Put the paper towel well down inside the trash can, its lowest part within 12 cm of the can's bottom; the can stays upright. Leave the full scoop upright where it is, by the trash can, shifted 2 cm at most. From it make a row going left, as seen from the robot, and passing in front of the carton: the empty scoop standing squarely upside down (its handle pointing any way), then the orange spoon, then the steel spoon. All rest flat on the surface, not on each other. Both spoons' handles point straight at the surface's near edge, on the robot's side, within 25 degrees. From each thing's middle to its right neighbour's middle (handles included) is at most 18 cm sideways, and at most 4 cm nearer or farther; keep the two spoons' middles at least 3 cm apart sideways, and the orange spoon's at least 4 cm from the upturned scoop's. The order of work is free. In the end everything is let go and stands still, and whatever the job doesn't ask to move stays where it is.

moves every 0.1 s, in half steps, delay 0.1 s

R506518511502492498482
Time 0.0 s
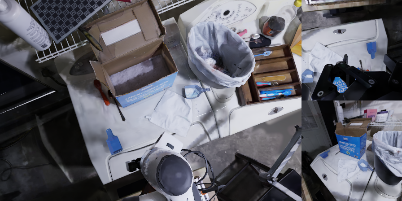C578 R498681234484599500404484478088e536626118

R512536523503482496482
R521564539505468495485
R529584552506458491500
R536610568506446489500
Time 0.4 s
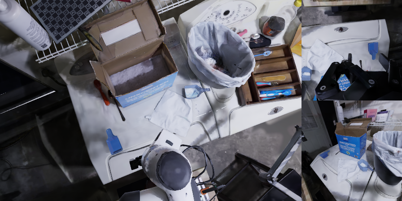C578 R500688237486599501407487467070e536624121

R540628579505436487500
R544642588505428487500
R545650594503424484500
R545650592503428486500
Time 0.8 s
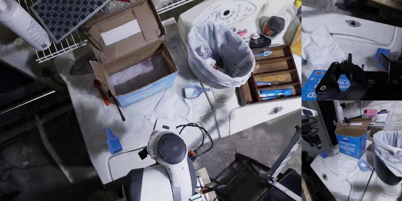C578 R506708249492600501422494438070e536618134

R544646590501432486500
R539640581500442488500
R537634574500450488500
R531620563500464490500
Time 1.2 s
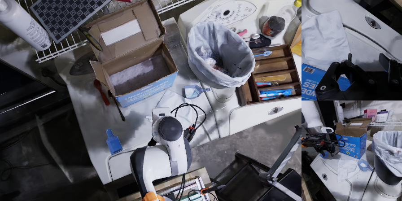C578 R512729260496600501443498418070e532612153

R526608554500474492500
R520586543499484494500
R515568538499490496500
R508546530
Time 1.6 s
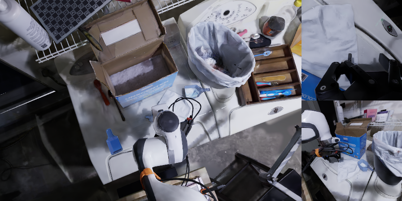C578 R515744265500600500452500412070e527610168

R505532527
R502516521
R501506516
R499498514
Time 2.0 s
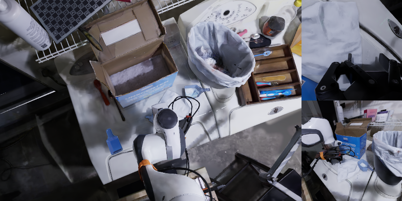C578 R516749267501600499452500412070e524610174

R497496514
R498496512
R498498510
R499500506
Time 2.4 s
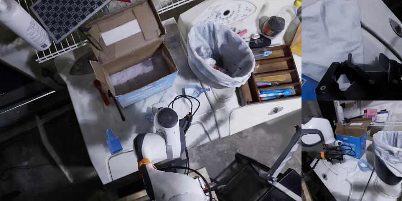C578 R516748268500600500453500412070e524611175

hold
hold
hold
hold
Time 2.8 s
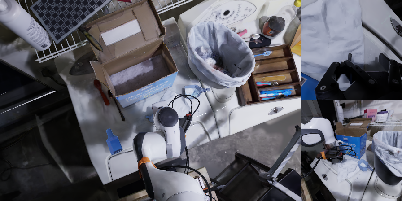C578 R516748268500600500453500412070e523611176

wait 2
R500506500
R498512502
R498520502
R496524501
R498526500
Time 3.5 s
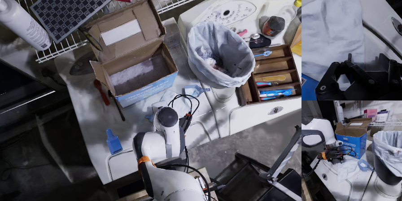C578 R515750269500600500453500412070e522611177

R498526500
R500524498
R500522498
R501520496
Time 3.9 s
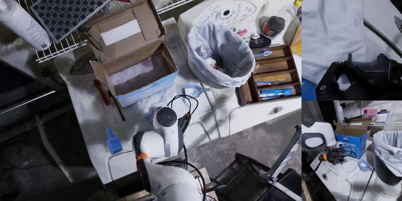C578 R515753269500600500453500412070e520611180

R499518496
R499516496
R499516496
R499512496500500500460
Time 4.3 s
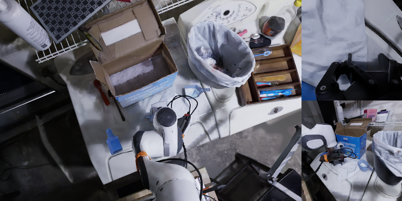C578 R515755269500600500453500412070e519612182

R499510494500500500460
R500510492500498500460
R495512485498498500460
R494516477496498501460
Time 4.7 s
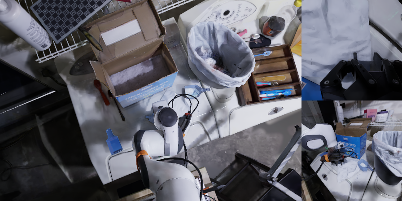C578 R516754272500600503453503412036e519612182

R493518472494500501465
R499518473494500499474
R504518480494500499485
R507516485496500497491
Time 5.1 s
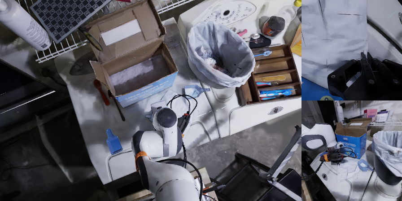C578 R514754270499600502453501412009e520612182

R507516485496500497491
R507514485496500497491
R507514485
R507514485
R507514485
R507514485
R507514485
R507514485
R507514485
R507514485
R507514485
R507514485
R507514487
R507514485
R505494485
R501472482
R498440477
R495410475
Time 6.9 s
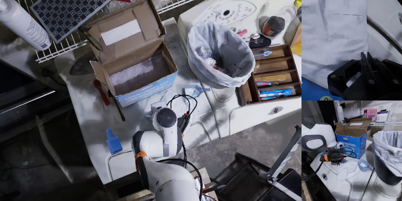C578 R514754270500600501454501411009e521611180

R493372474498510500491
R494342477502516500491
R504318480504532499491
R512306480507544495491
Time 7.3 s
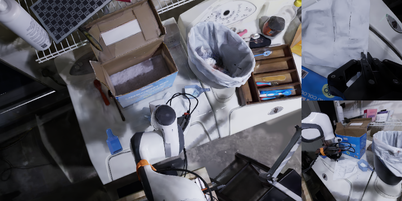C578 R512737269499600500449499414009e526610168

R523304484509564494491
R531306488510576492491
R542312494512594490491
R549318499512608490491
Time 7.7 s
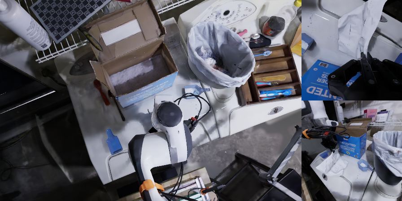C578 R513710269499600504424502435009e531611153

R556322507514618490491
R559326511516624491491
R565334521518626493491
R568340529520628494491
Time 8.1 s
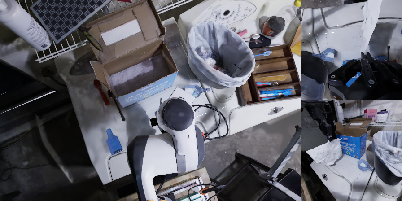C578 R519685272504599511401505489009e529612146

R573350545523628496491
R576356558525626499491
R583368577527626499491
R588376590528624501492
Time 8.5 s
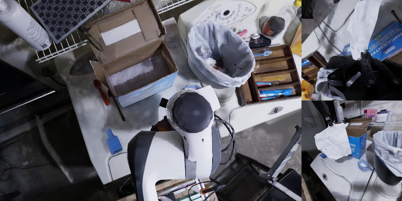C578 R528663280510597521413498549009e524611147

R594384604530624504491
R596388612533622506491
R603396620535618509491
R606402624539614512491
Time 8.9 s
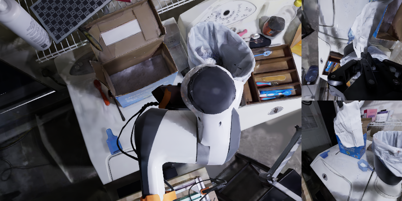C578 R540648296519594529455482588009e521610158

R613414630540608514492
R617422633540604516491
R621436633540596516491
R624444636537590517491
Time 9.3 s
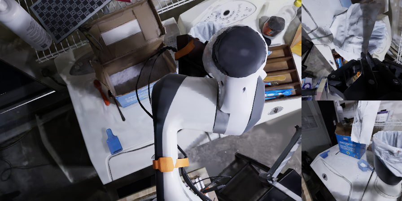C578 R555638314526590536505461592009e521611175

R622454627535580517491
R616462618531572516491
R597466600528560514491
R581468587524550513491
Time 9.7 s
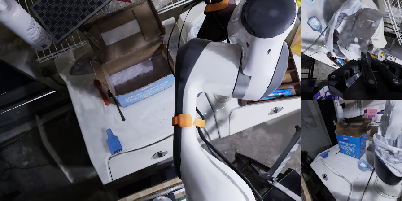C578 R572635331533586539539450577009e524615192

R559470566520538512491
R546472548517530509491
R530476526511520506491
R519478510507514505491
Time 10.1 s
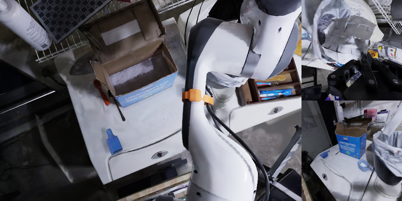C578 R579634340535584542550446567009e526620202

R510478500503510505491
R507480493503510505491
R508484491501508504491
R508486489501508504491
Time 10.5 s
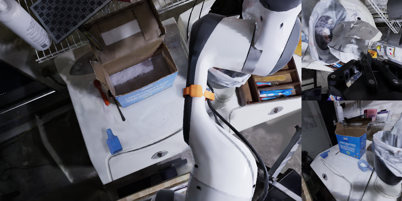C578 R579632341535584542552445566009e527621204

R506490491500506502491
R503494494
hold
hold
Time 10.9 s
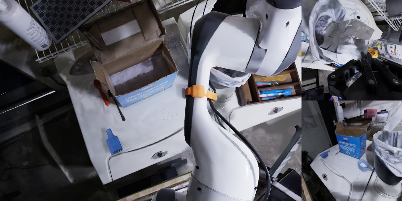C578 R580631340535584541554446564009e527621204

hold
hold
hold
hold
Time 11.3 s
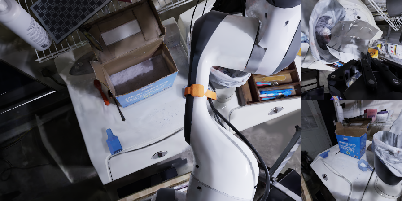C578 R580631340535584541554446564009e527621205

hold
hold
hold
hold
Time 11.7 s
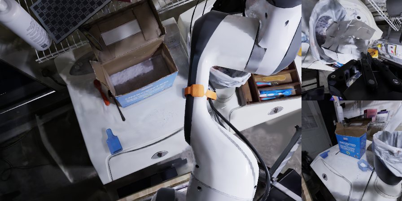C578 R580631340535584541554446564009e527621205

hold
hold
hold
hold
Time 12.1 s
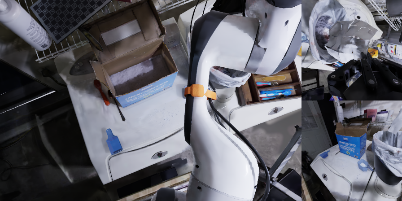C578 R580631340535584541554446564009e527621205

hold
hold
hold
hold
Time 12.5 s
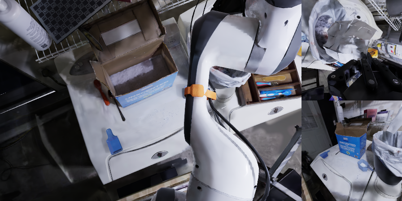C578 R580631340536584541554446564009e527621205

hold
hold
hold
hold
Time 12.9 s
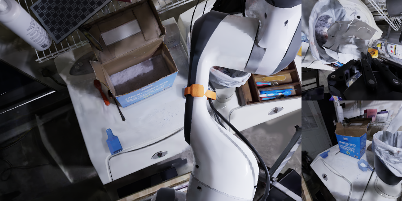C578 R580631340536584541554446564009e527621205

hold
hold
hold
hold
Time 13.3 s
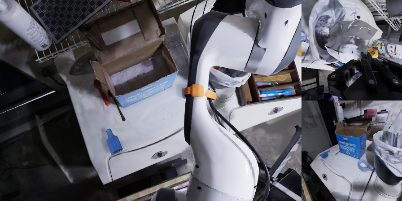C578 R580631340536584541554446564009e527621205

hold
hold
hold
hold
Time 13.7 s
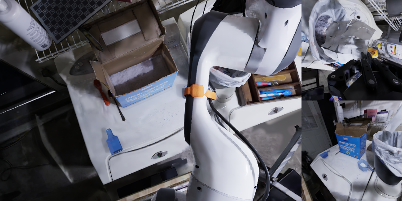C578 R580631340536584541554445564009e527621204

hold
hold
hold
hold
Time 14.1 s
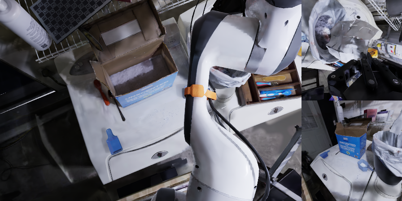C578 R580631340536584541554445564009e527621204

hold
hold
hold
hold
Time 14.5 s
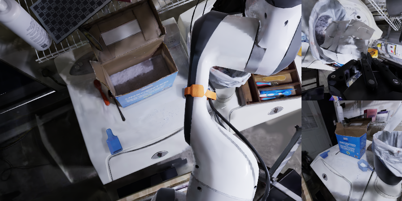C578 R580631340535584541554446564009e527621204

R500518498500500502491
R500538500
R500568500497500506492
R500590502497500506492
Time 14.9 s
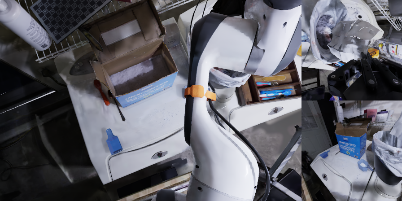C578 R580635339535585540554447565009e527621203

R500618502495502507491
R500636502494502509491
R498646500494502509491
R498648498494502511492
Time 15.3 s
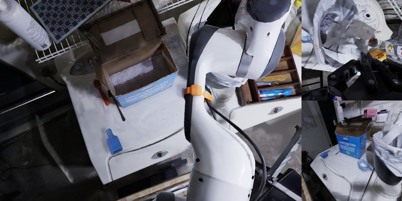C578 R580655340532588535556452568009e527620202

R499642496496502509492
R501634496498502510492
R502620498500502510491
R502608500502502509492
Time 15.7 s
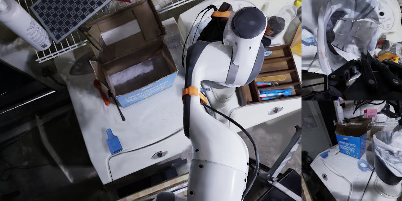C578 R579676339530590531557457570009e527620202

R503586505503502507492
R504568509505502505492
R506546511505502505491
R508532514506504503492
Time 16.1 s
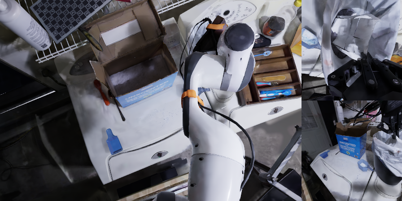C578 R579689338528591531557459571009e527620203

R508518514506504503532
R508508514506504503532
R509504516506504503530
R509500516506502503520
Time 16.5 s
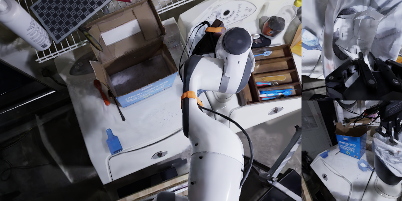C578 R579691338528591531557459571030e527620203

R509500516504502503511
R509500516
R508502514
R506500513
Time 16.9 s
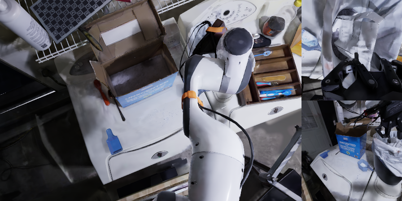C578 R580691338527591531559458569040e527620203

R504500513
R500498510
R499498506
hold
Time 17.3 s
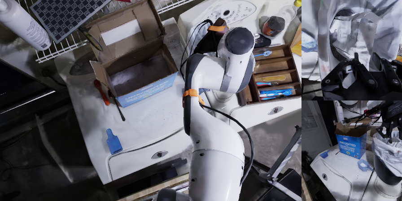C578 R580691340527591532559458569040e527621204

hold
hold
R501500496
R499500496
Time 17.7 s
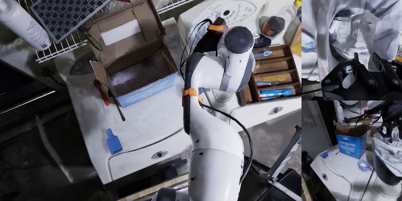C578 R580691340527591532558458569040e527621204

hold
hold
hold
hold
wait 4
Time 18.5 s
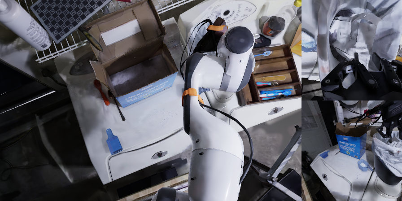C578 R580691340527591532558458570040e527621204

R497478493496490497500
R492458490493478495500
R482436478485462491500
R470422468481450490500
R449416449476436487540
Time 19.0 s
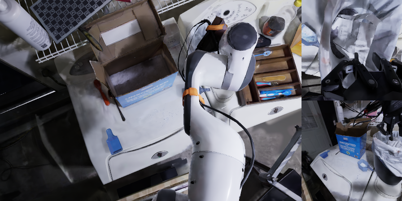C578 R578684338526592530545461580040e527620202

R435416437474424487540
R416434419472418486540
R404450406474418487534
R391486391476422487525
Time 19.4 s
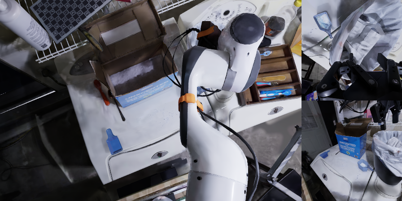C578 R568672329521594526508472596073e525616194

R381514379480426488515
R376542370483434491505
R376556364485442491500
R378566362490448490500
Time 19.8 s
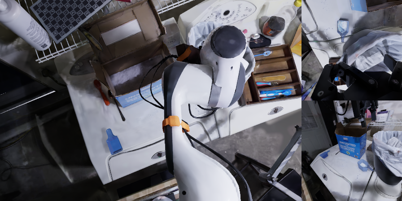C578 R549675314516596522473483595088e521612180

R379570367494450491500
R383570369498452489500
R386570372500452490500
R388570373500452490500
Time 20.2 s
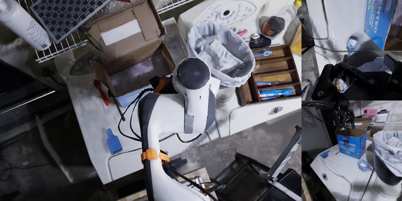C578 R529684297512597519450489586088e519610164

R388570374502452490500
R389570377500448492500
R389570379500446492500
R388570383499438494500
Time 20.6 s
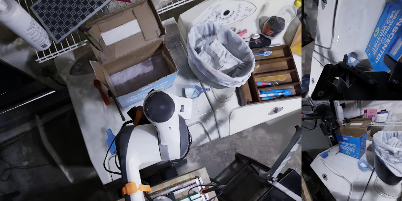C578 R511695279510598518429495570088e519611150

R388572385499434494500
R389572387497426495500
R389574389497420495500
R391574391496414497500
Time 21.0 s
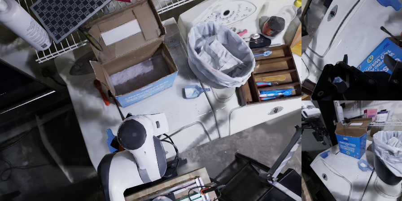C578 R492705262506599515409500540088e523613141

R390576393496410497500
R395578398496412499500
R399578403498414500500
R412580418500424500500
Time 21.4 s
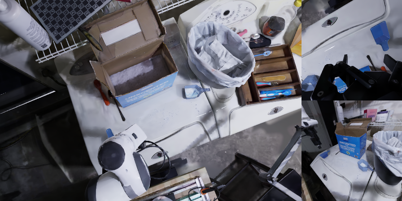C578 R474716246501599510400501496088e528614139

R424584430502434502500
R442582452504450503500
R453584467504460503500
R472574484504474501500
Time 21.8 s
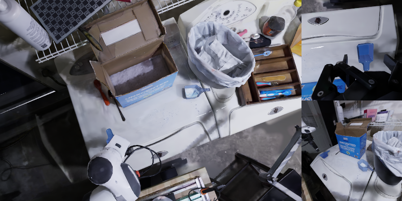C578 R464727236497600509406500467088e531613143

R483568495504484501500
R491552504504492501500
R495540507
R497526507
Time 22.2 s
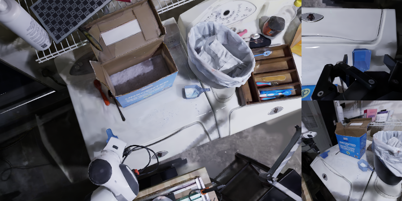C578 R462735235496600508408500461088e528612147

R497516506
R499510506
R499506506
R499506506
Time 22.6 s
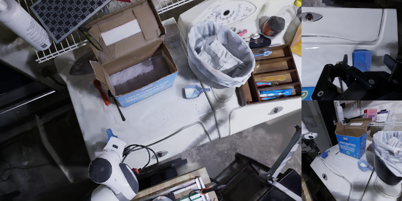C578 R462736235496600508408499461088e527611149

R499506506
R499506504
R502506502
R504504503
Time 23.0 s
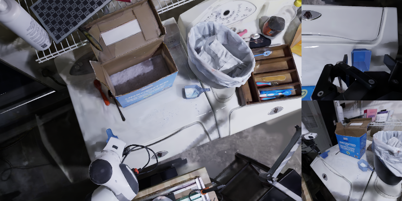C578 R461737235495599509408499460088e527611149

R506502503
R506500503
R504498503
hold
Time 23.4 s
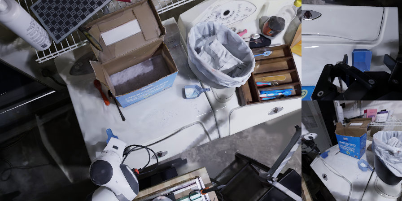C578 R461737235495599510408500460088e527611149

hold
hold
R502516502
R502534502500498498500
R503552505
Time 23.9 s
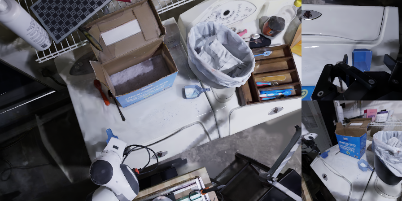C578 R461738235495599510408499460088e525611150

R503562505498494498500
R501560504
R501554506
R499542506
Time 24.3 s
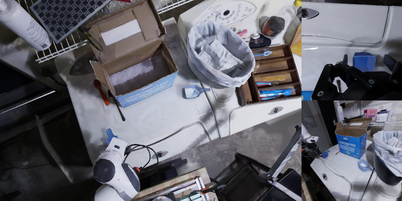C578 R461746236495599510409500459088e522610156

R499530506
R499518504
R499508504
R501502504
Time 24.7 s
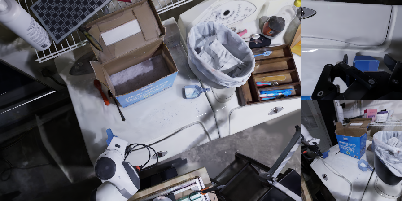C578 R461750236495599509409500458088e519610160

R501500504
hold
hold
R500500502500500500460
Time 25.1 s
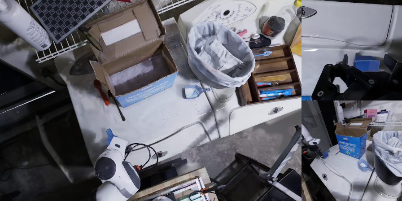C578 R462750236496599510409500458088e519610160

R498500502500502500460
R498500502500502500460
R500502502500502500460
R500502500500502500460
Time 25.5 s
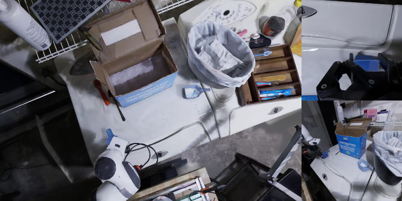C578 R462750236496599510409500458057e519610160

R500502500500502500460
R500502500500502500460
R500502500500502500460
hold
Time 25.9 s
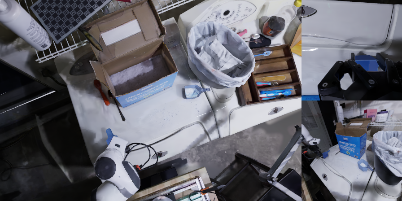C578 R462750236496599510409500458057e519610160

hold
hold
hold
hold
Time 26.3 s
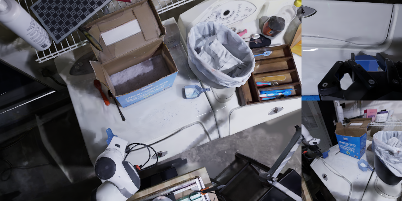C578 R461750236496599510409500459057e518610160

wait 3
R503486496503490493490
R507472493509480485490
R518452503514466472490
R528432516517456465490
R543410543520444451490
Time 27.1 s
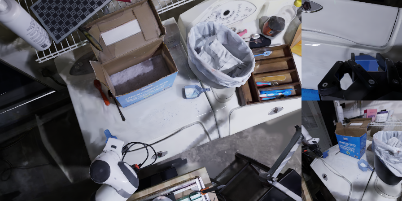C578 R462748237504599515417512446057e518610158

R555394564523436443490
R572390591521428433490
R585392608520426428490
R597398621517428422490
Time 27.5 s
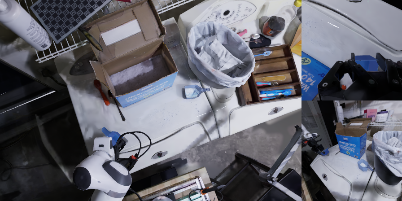C578 R471735249526591532448541425057e518610153

R604404624516430419490
R609408621512436415490
R610414617513440413490
R611418613509446410490
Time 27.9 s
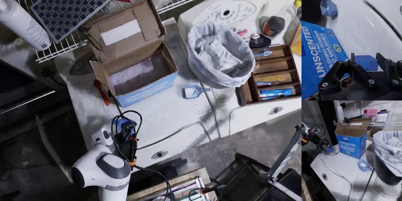C578 R488723268546571553497561421057e516610154

R611420611510450408490
R614430607506458405490
R614440604504464403490
R617462600499472400490
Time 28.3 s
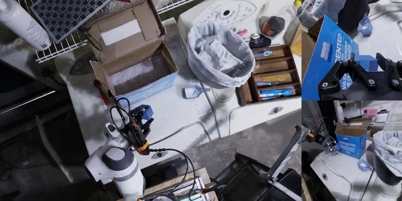C578 R506713285559542569544555429057e513610161

R618480598497478398490
R609508588496488404490
R601530579495494409490
R581546565494500424490
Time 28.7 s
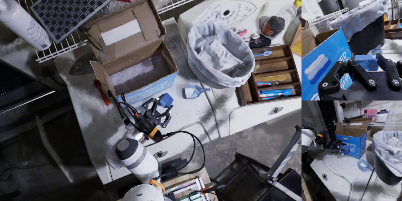C578 R525712297564510576572525435057e511612179

R569552556494502436490
R547544542495504452490
R533532531497506465490
R517516519498506477490
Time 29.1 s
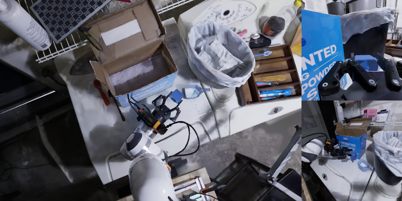C578 R533722303565495576576504435057e511618199

R508502512501504486490
R500494502502504490490
R495498495500504492490
R490500486497504495490
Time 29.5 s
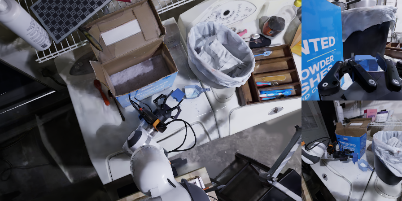C578 R534724304565492576576502435057e511622205

R486504479494504499490
R477508471489504504490
R469512459486504508490
R459522447481502513490
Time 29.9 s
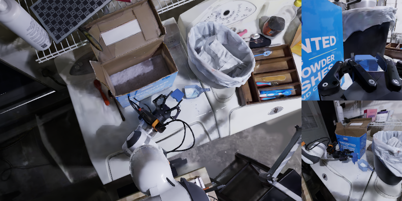C578 R533725303565493575576501434057e510621205

R453530438476502518490
R448542431472500521490
R447552427467502524490
R453560428465502524490
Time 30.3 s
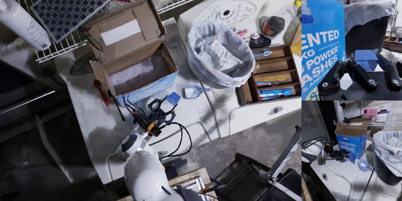C578 R525729297565505576576502435057e509619201

R460564431465502524490
R476562446467502522490
R490558459470504521490
R501554474472504519490
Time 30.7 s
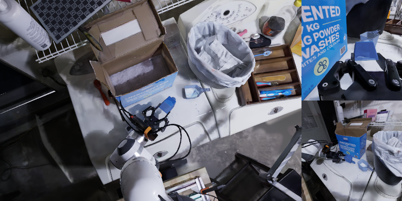C578 R519742290562526574577502436057e509618198

R511550486474504517490
R518542493477506514490
R520536502480504510490
R515526505484504507490
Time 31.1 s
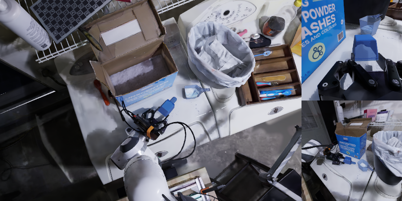C578 R519750288560539570576502435057e510618198

R513520507487502506490
R509510506491500502490
R507502505494500501490
R506498503
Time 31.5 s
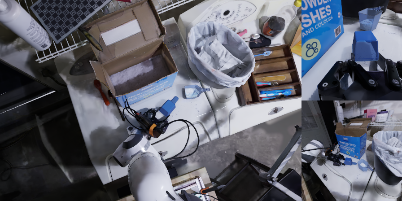C578 R520753289559543568575502434057e511618199

R504494503
R504494503
R504494503
R504494501496500499524
R504492501498500498524
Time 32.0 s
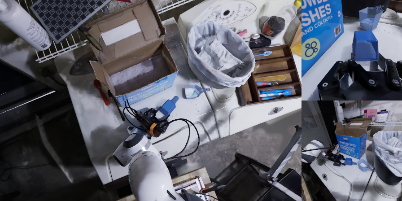C578 R521753289559544568575501434057e511618200

R502492498498500498524
R500492498500500498516
R500490498500502500506
R500490498
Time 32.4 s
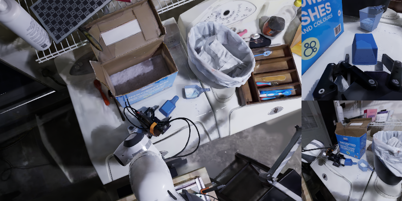C578 R521753289559544568576499434081e511618200

R500492498
R500494498
R498496498
R499500496
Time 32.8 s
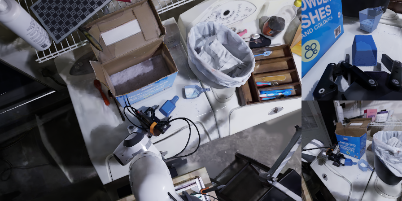C578 R521752289560544567575500434080e511618199

hold
hold
hold
hold
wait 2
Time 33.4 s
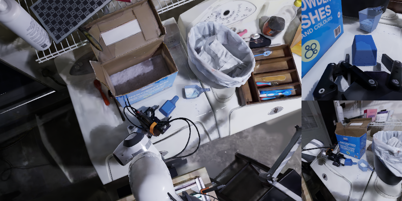C578 R521752289560544567575500434080e511618198

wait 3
R497484495504506509500
R494468491506510522500
R481446480509520538500
R474426468513528549500
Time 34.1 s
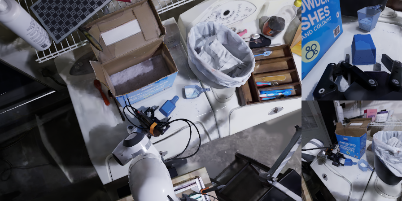C578 R519751288559549565572506430080e511616193

R464408452517538562500
R456396441521546573500
R445402436521554579500
R437410435523558584500
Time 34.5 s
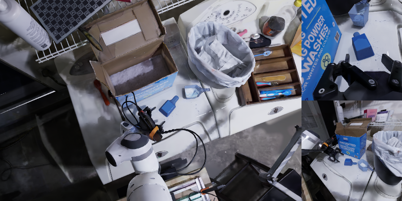C578 R511739281553565555547532418080e512611175

R428434441522560586500
R420454450520560587500
R417478464516564589500
R415496475513566590500
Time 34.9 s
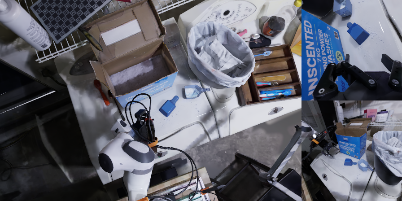C578 R497729274534581548501551414080e514610158

R410510491507570589500
R408520503502572586500
R403532518492574582465
R398544531487576579465
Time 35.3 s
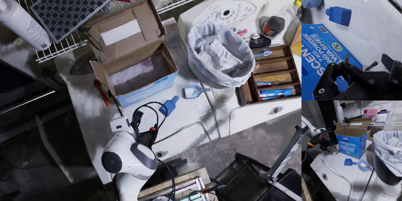C578 R483729273510589544449542425077e516610158

R402560544480572570468
R406570555478566561479
R422580558479554547489
R434584559479544535500
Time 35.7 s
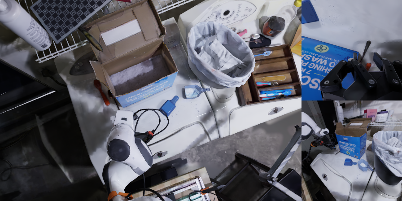C578 R469734277490593537417512446045e515610168

R454580548484530521500
R470572539488520512500
R483558527491512504500
R490548519494506501500
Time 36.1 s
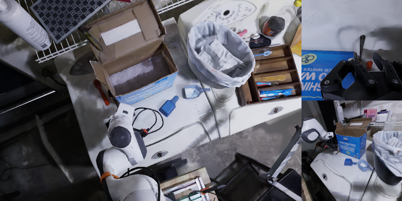C578 R464743282485593533410501456045e511612180

R493534513496504499500
R496526511
R496520509
R498518508
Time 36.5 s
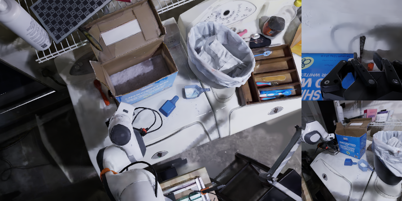C578 R463745283485593533410501457045e510612184

R498518508
R498518508
R500518508
R499514506
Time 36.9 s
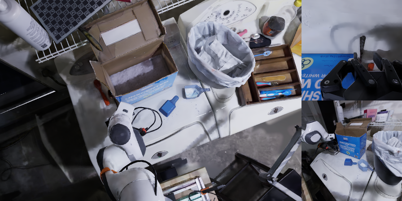C578 R463746283485593532410501457045e509613185

R499508504
hold
hold
R503496496
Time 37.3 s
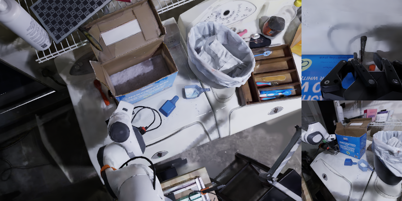C578 R462747284486594532410501457045e509613187

R503496496
R503498496
R503498496
R503498496
R503498496
R503498496
R503498496
R503496496
R503496496
R503496496
R501498496
hold
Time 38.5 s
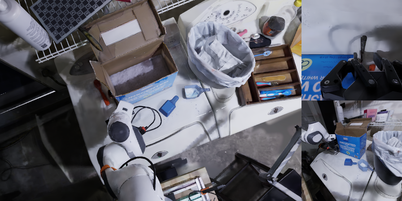C578 R463747284486594532410501457045e509613186

hold
hold
hold
hold
hold
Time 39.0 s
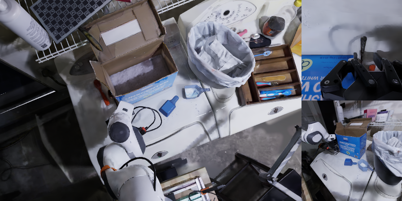C578 R463747283486594531410501457045e509613186

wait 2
R500510502
R502520502500498502500
R502528502500496502500
R501536504500494502500
R498540508
R498542510
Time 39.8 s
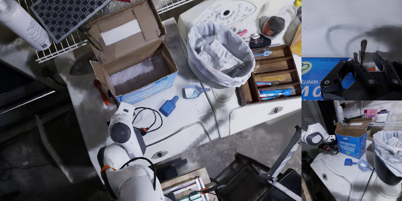C578 R464750282486594530410501456045e508614187

R498538512
R497532514
R497524514
R499516514
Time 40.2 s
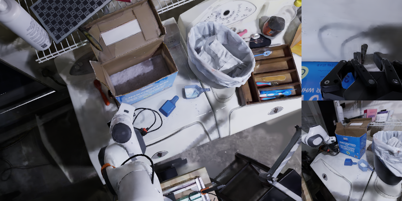C578 R463753282486594530411501455045e507615190

R499512516
R499510516
R499510516
R497512514
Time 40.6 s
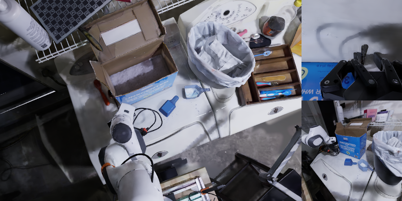C578 R464754282485594530411500455045e507615191

R496510511502500502460
R497506507500500500460
R497502506500500500460
R498502500498500500469
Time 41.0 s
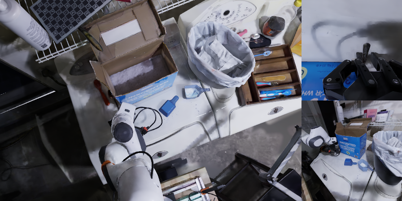C578 R463754284484594531411500455021e507616192

R501504496498500500479
R501504496498500500486
R503504496498500500486
R503504494498500500486
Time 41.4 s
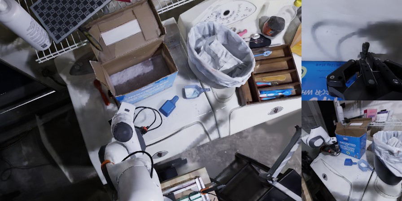C578 R463754284484594531411500455014e507616193

R503504496
R503504496
R503504494
R503504496
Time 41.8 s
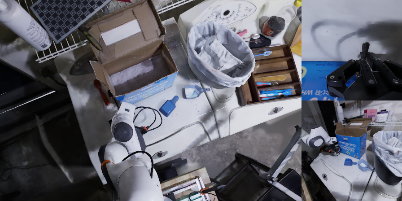C578 R463754284484594531411500455014e507615192

R503504496
R503504496
R503504496
R503504496
R503504496
R503504496
R503504496
R503504496
R503500486
R504496478498502498490
R508490457498504498490
R513486433498508498490
R517486403498510500490
R521484380498512500490
R521484370500512500490
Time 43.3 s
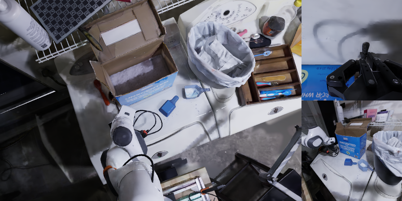C578 R464754277486594531410501457014e508614188

R523486368500512502490
R522488384502510502490
R521490400502508502490
R517492424502506502490
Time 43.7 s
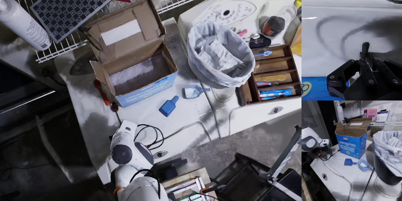C578 R466754262487594531408501461014e512611180

R513494441502506502490
R508496459
R506496467
R503496474
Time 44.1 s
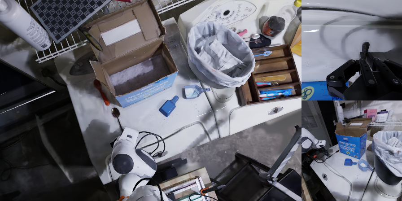C578 R468754257488594531408500462014e513611176

R503496476
R502496478
R502496478
R502496478
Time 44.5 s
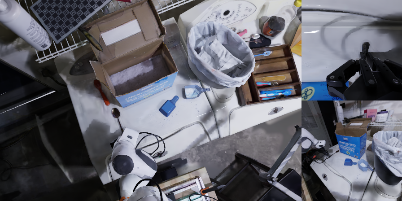C578 R468754257488594531407500462014e513611175

R502496478
R502496480502502502527
R501496484502502500527
R502496488502500500526
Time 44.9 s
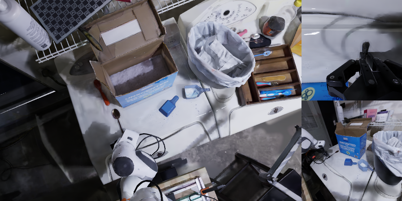C578 R468754255488594531407500463024e513610174

R499496494502500500516
R498494500502500502506
R497492504
R497492504
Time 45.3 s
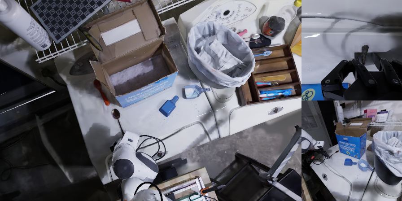C578 R468755254488594531407500462040e513610174

R497492504
R497492504
R497492504
R497494504
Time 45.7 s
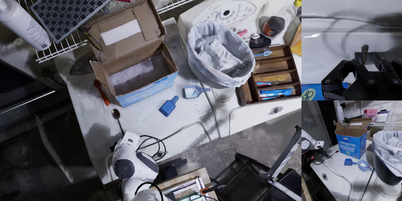C578 R468754254487594531407500463040e513610173

R497496504
hold
hold
hold
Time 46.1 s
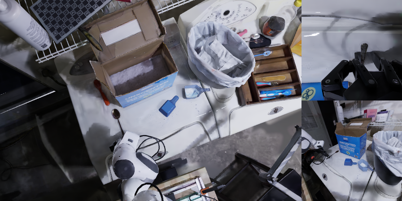C578 R468754254487594532407499463040e513610173

hold
hold
R500488502498500498500
R497472504496500497500
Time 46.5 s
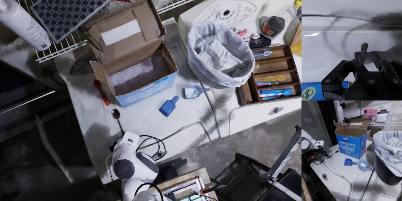C578 R468754254487594532407499463040e514610172

R484454511493502497500
R470440519491502496500
R448428539489502494500
R433422554485502493500
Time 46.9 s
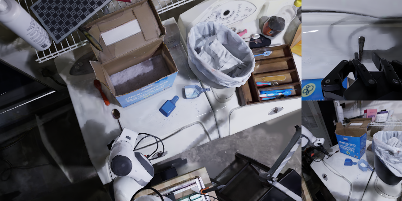C578 R464747257487595529407498464040e517610169

R415432581484502489500
R401444601484504487500
R391470624485504483500
R385496641484506479500
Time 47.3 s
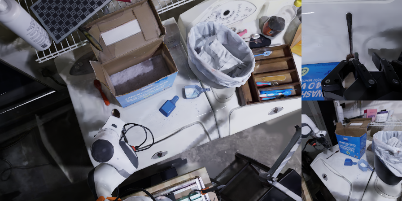C578 R452734267490597524406499465040e514611173

R387522655486508475500
R389538664487510473500
R409548668491512474525
R431552670494512477525
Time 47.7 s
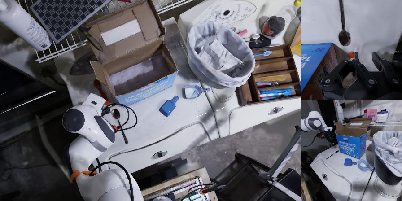C578 R437733287499598519406506466043e501616188

R458556657499510482522
R480556645501510484512
R506558619504508489500
R521558600504508491500
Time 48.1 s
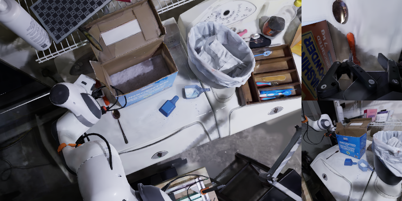C578 R431739305504598519405510470065e490625202

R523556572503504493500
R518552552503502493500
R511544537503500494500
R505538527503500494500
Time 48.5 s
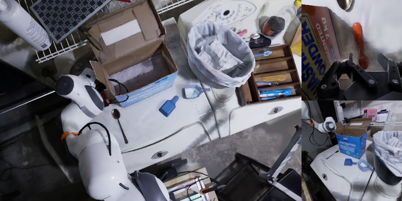C578 R434745312506598520405512471065e487629207

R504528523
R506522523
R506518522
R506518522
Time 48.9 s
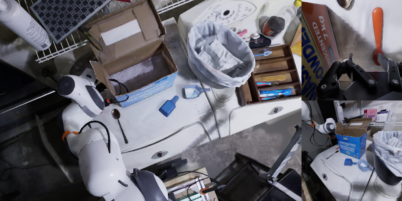C578 R434746312506598520405512471065e487630208

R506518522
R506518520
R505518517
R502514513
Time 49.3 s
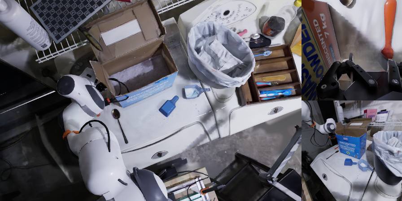C578 R435747314508598521405514470065e486631209

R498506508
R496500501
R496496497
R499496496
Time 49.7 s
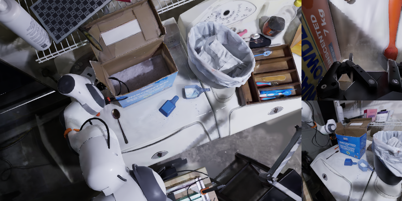C578 R434749315508597521405514472065e486633211

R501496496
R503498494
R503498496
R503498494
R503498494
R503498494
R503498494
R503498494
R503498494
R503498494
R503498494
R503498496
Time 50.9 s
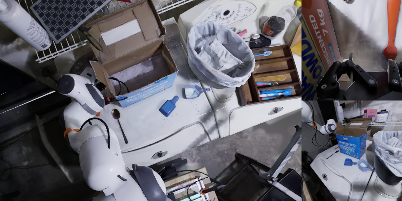C578 R434748315508597521405514472065e486633211

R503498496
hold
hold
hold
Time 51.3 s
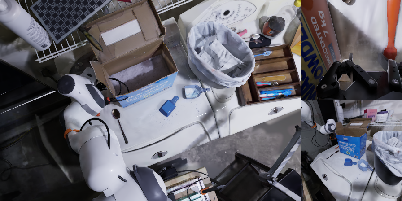C578 R435748314508597521405514472065e486632210

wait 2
R485494483496494501500
R472486466491488502500
R460486445487482506500
R456488432482478511500
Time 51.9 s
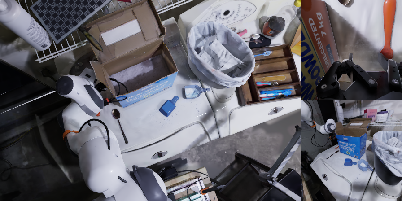C578 R432747311507598519406513468065e486631209

R457494429479478514500
R463498430479478514500
R476504446483484513500
R485510462488488510500
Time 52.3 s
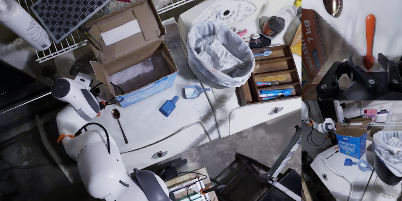C578 R425747302500599511409505458065e488629208

R492510478492492509500
R496506489495496507500
R495504495497498506500
R494500499497498506500
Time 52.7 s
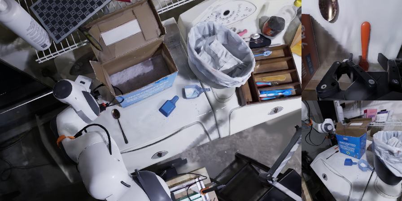C578 R425748299499600509410503456065e489629207

R494500499499498506500
R494500499
R496500501
hold
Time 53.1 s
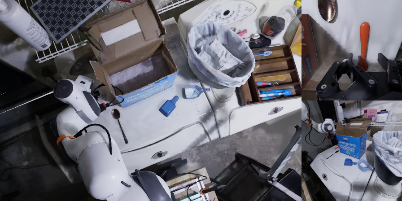C578 R424748299497600508411501455065e489629207

hold
hold
hold
hold
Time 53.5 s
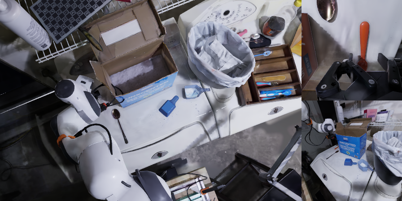C578 R424748299496600508411500455065e489629207

hold
R500508502
R497518506
R497526507500498500500
R496534511
R494538511
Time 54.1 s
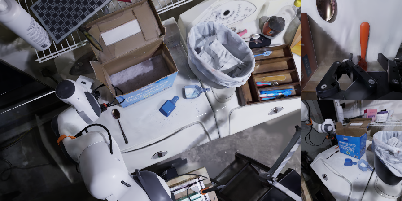C578 R424749299496600508411500454065e489629208

R494538511
R494534511
R494528511
R496522511
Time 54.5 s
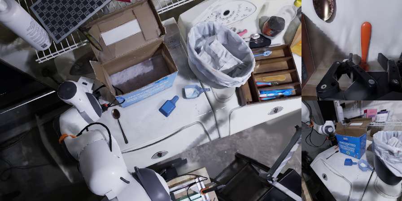C578 R424753299496600508411500454065e488630209

R496516511
R496512509
R494512509
R494512509500500500460
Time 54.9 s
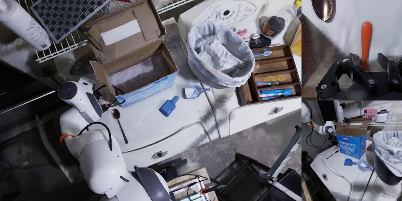C578 R424753299496600508411500454065e488631210

R494510509500500500460
R494508509500500500460
R496504509500500500460
R497500507500500500460
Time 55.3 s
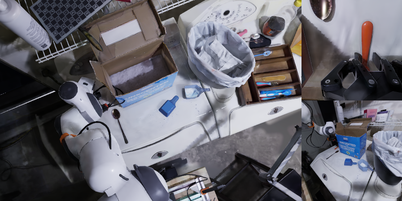C578 R424755300496600508411500454030e487632210

R499498504500500500470
R500500500498500500480
R500500498498500500484
R503500496498500500484
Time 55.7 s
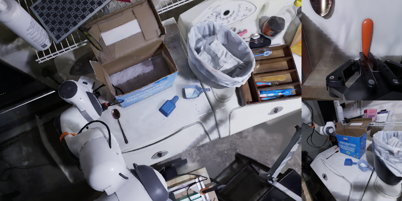C578 R423755301495600508411500454016e487632211

R503500496498500498484
R503500496
R503500496
R503500496
R503500496
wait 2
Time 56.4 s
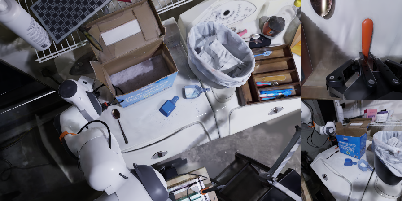C578 R424755300496600508411500454016e487632211

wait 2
R503488496
R503476494
R514462480502502498490
R525448466
R544434441504504499490
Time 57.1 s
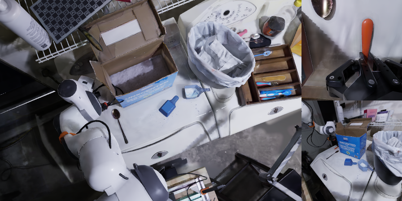C578 R424753300496600507411500454016e488630209

R563426416505506497490
R587428386507506497490
R603432365507508495490
R621440356509508496490
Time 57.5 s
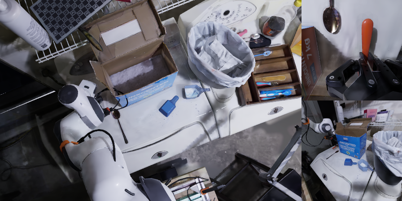C578 R432745289498600507411501455016e494622200

R629446358509508498490
R640456378508508502490
R648464398507506503490
R658476429507504505490
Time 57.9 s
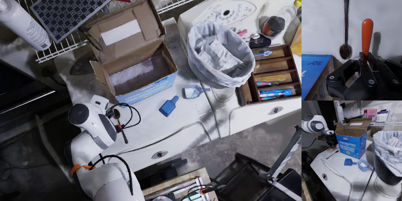C578 R450740272501600506409504458016e506613184

R666484453505502505490
R670492486505502507490
R668498508502502509490
R647504530504502509490
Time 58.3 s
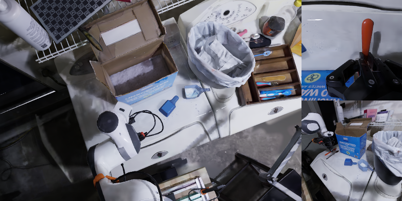C578 R476739268501600505408503460016e515610175

R626510543504502509490
R591520548507502507490
R567530552507502507490
R539542550507502505490
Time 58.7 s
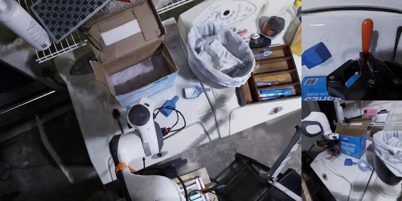C578 R494741274498600505408500461016e518610176

R520550553507502503490
R508552542507502503490
R502550533506502501490
R501542525506502501490
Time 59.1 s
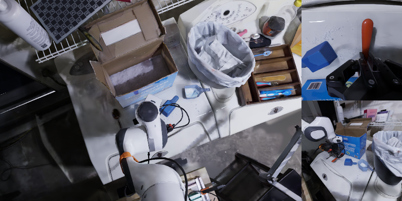C578 R496748278498600506407500462016e516612182

R500534520506500501490
R499522518506500503490
R497516516506500503490
R497508514507500503490
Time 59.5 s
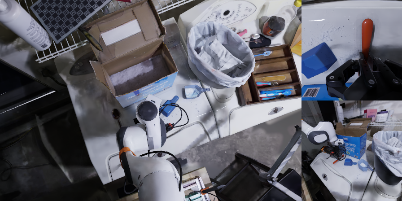C578 R497753279498600505407500462016e513613187

R497504514507500503490
R498502512507500503490
R498500510506500503490
R498498510506502503490
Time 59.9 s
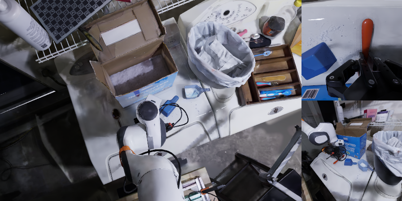C578 R497754279498600506407500462016e513613188

R498498510506502503490
R498498508
hold
R500502500502500500520
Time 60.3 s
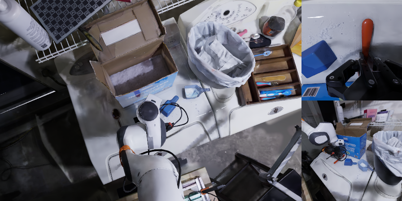C578 R496754281497600508407500463016e513613188

R500502498502500500520
R501502496500500500520
R501500496500500500511
hold
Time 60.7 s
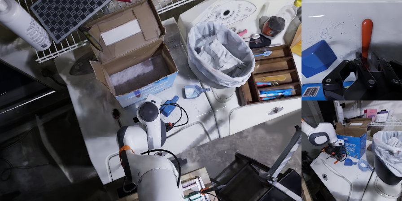C578 R496754281497600508407500463036e513613188

hold
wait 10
R500482498
R500468498
R504444491
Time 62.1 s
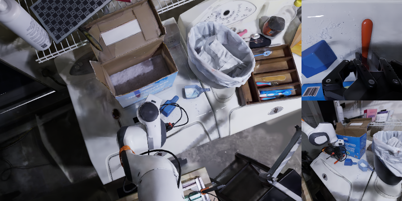C578 R496753281496600509407500463036e514613186

R508426481500500500500
R515398464500502500540
R520380451502504500540
R525362432502504500540
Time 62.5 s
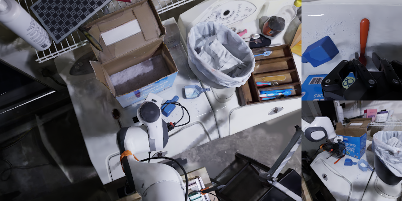C578 R497741280495599511408500462049e518611176

R528352418502506500539
R532356410502506500529
R532364408502506498519
R530386416502504498509
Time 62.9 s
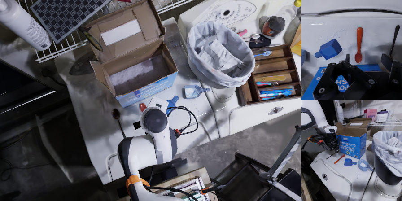C578 R500720270494599512407499462088e527611155

R527406426
R521434443
R518456459500506498500
R513478474499506496500
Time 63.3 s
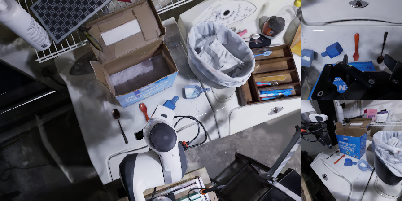C578 R503707262493599514407499462088e532614139

R511492484497506495500
R510500492497504495500
R509502496497504495500
R509500496497504495500
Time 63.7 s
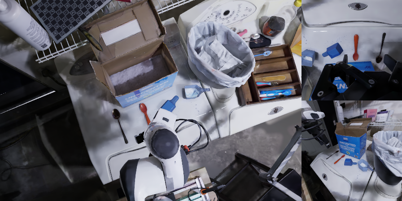C578 R503706260493599515407499462088e533616136

R509500498497504495500
R507500497496504497500
R504498499
R502496502
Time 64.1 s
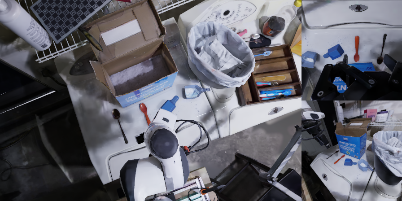C578 R504707259495599514407500464088e533616136

R502496502
R499496504
R499498504
hold
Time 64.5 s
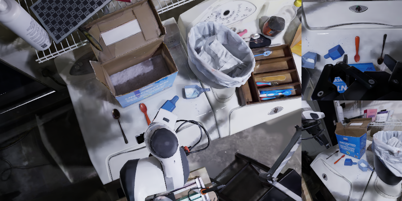C578 R504706260495599514407500464088e533616136

hold
hold
hold
hold
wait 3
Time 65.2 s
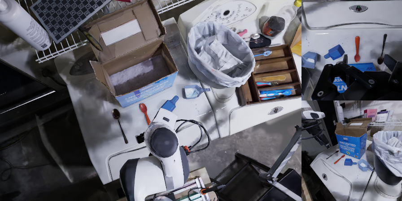C578 R504706260495599513407500465088e533616136

hold
hold
hold
hold
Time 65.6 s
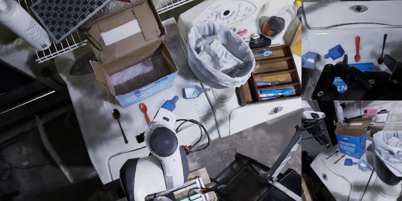C578 R504706260495599513406500465088e533615137

hold
hold
hold
hold
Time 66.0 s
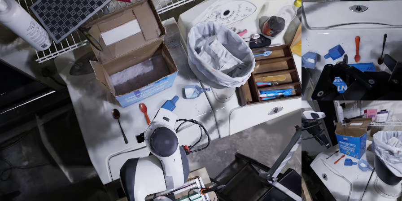C578 R505706260495599513406500465088e533615137

done
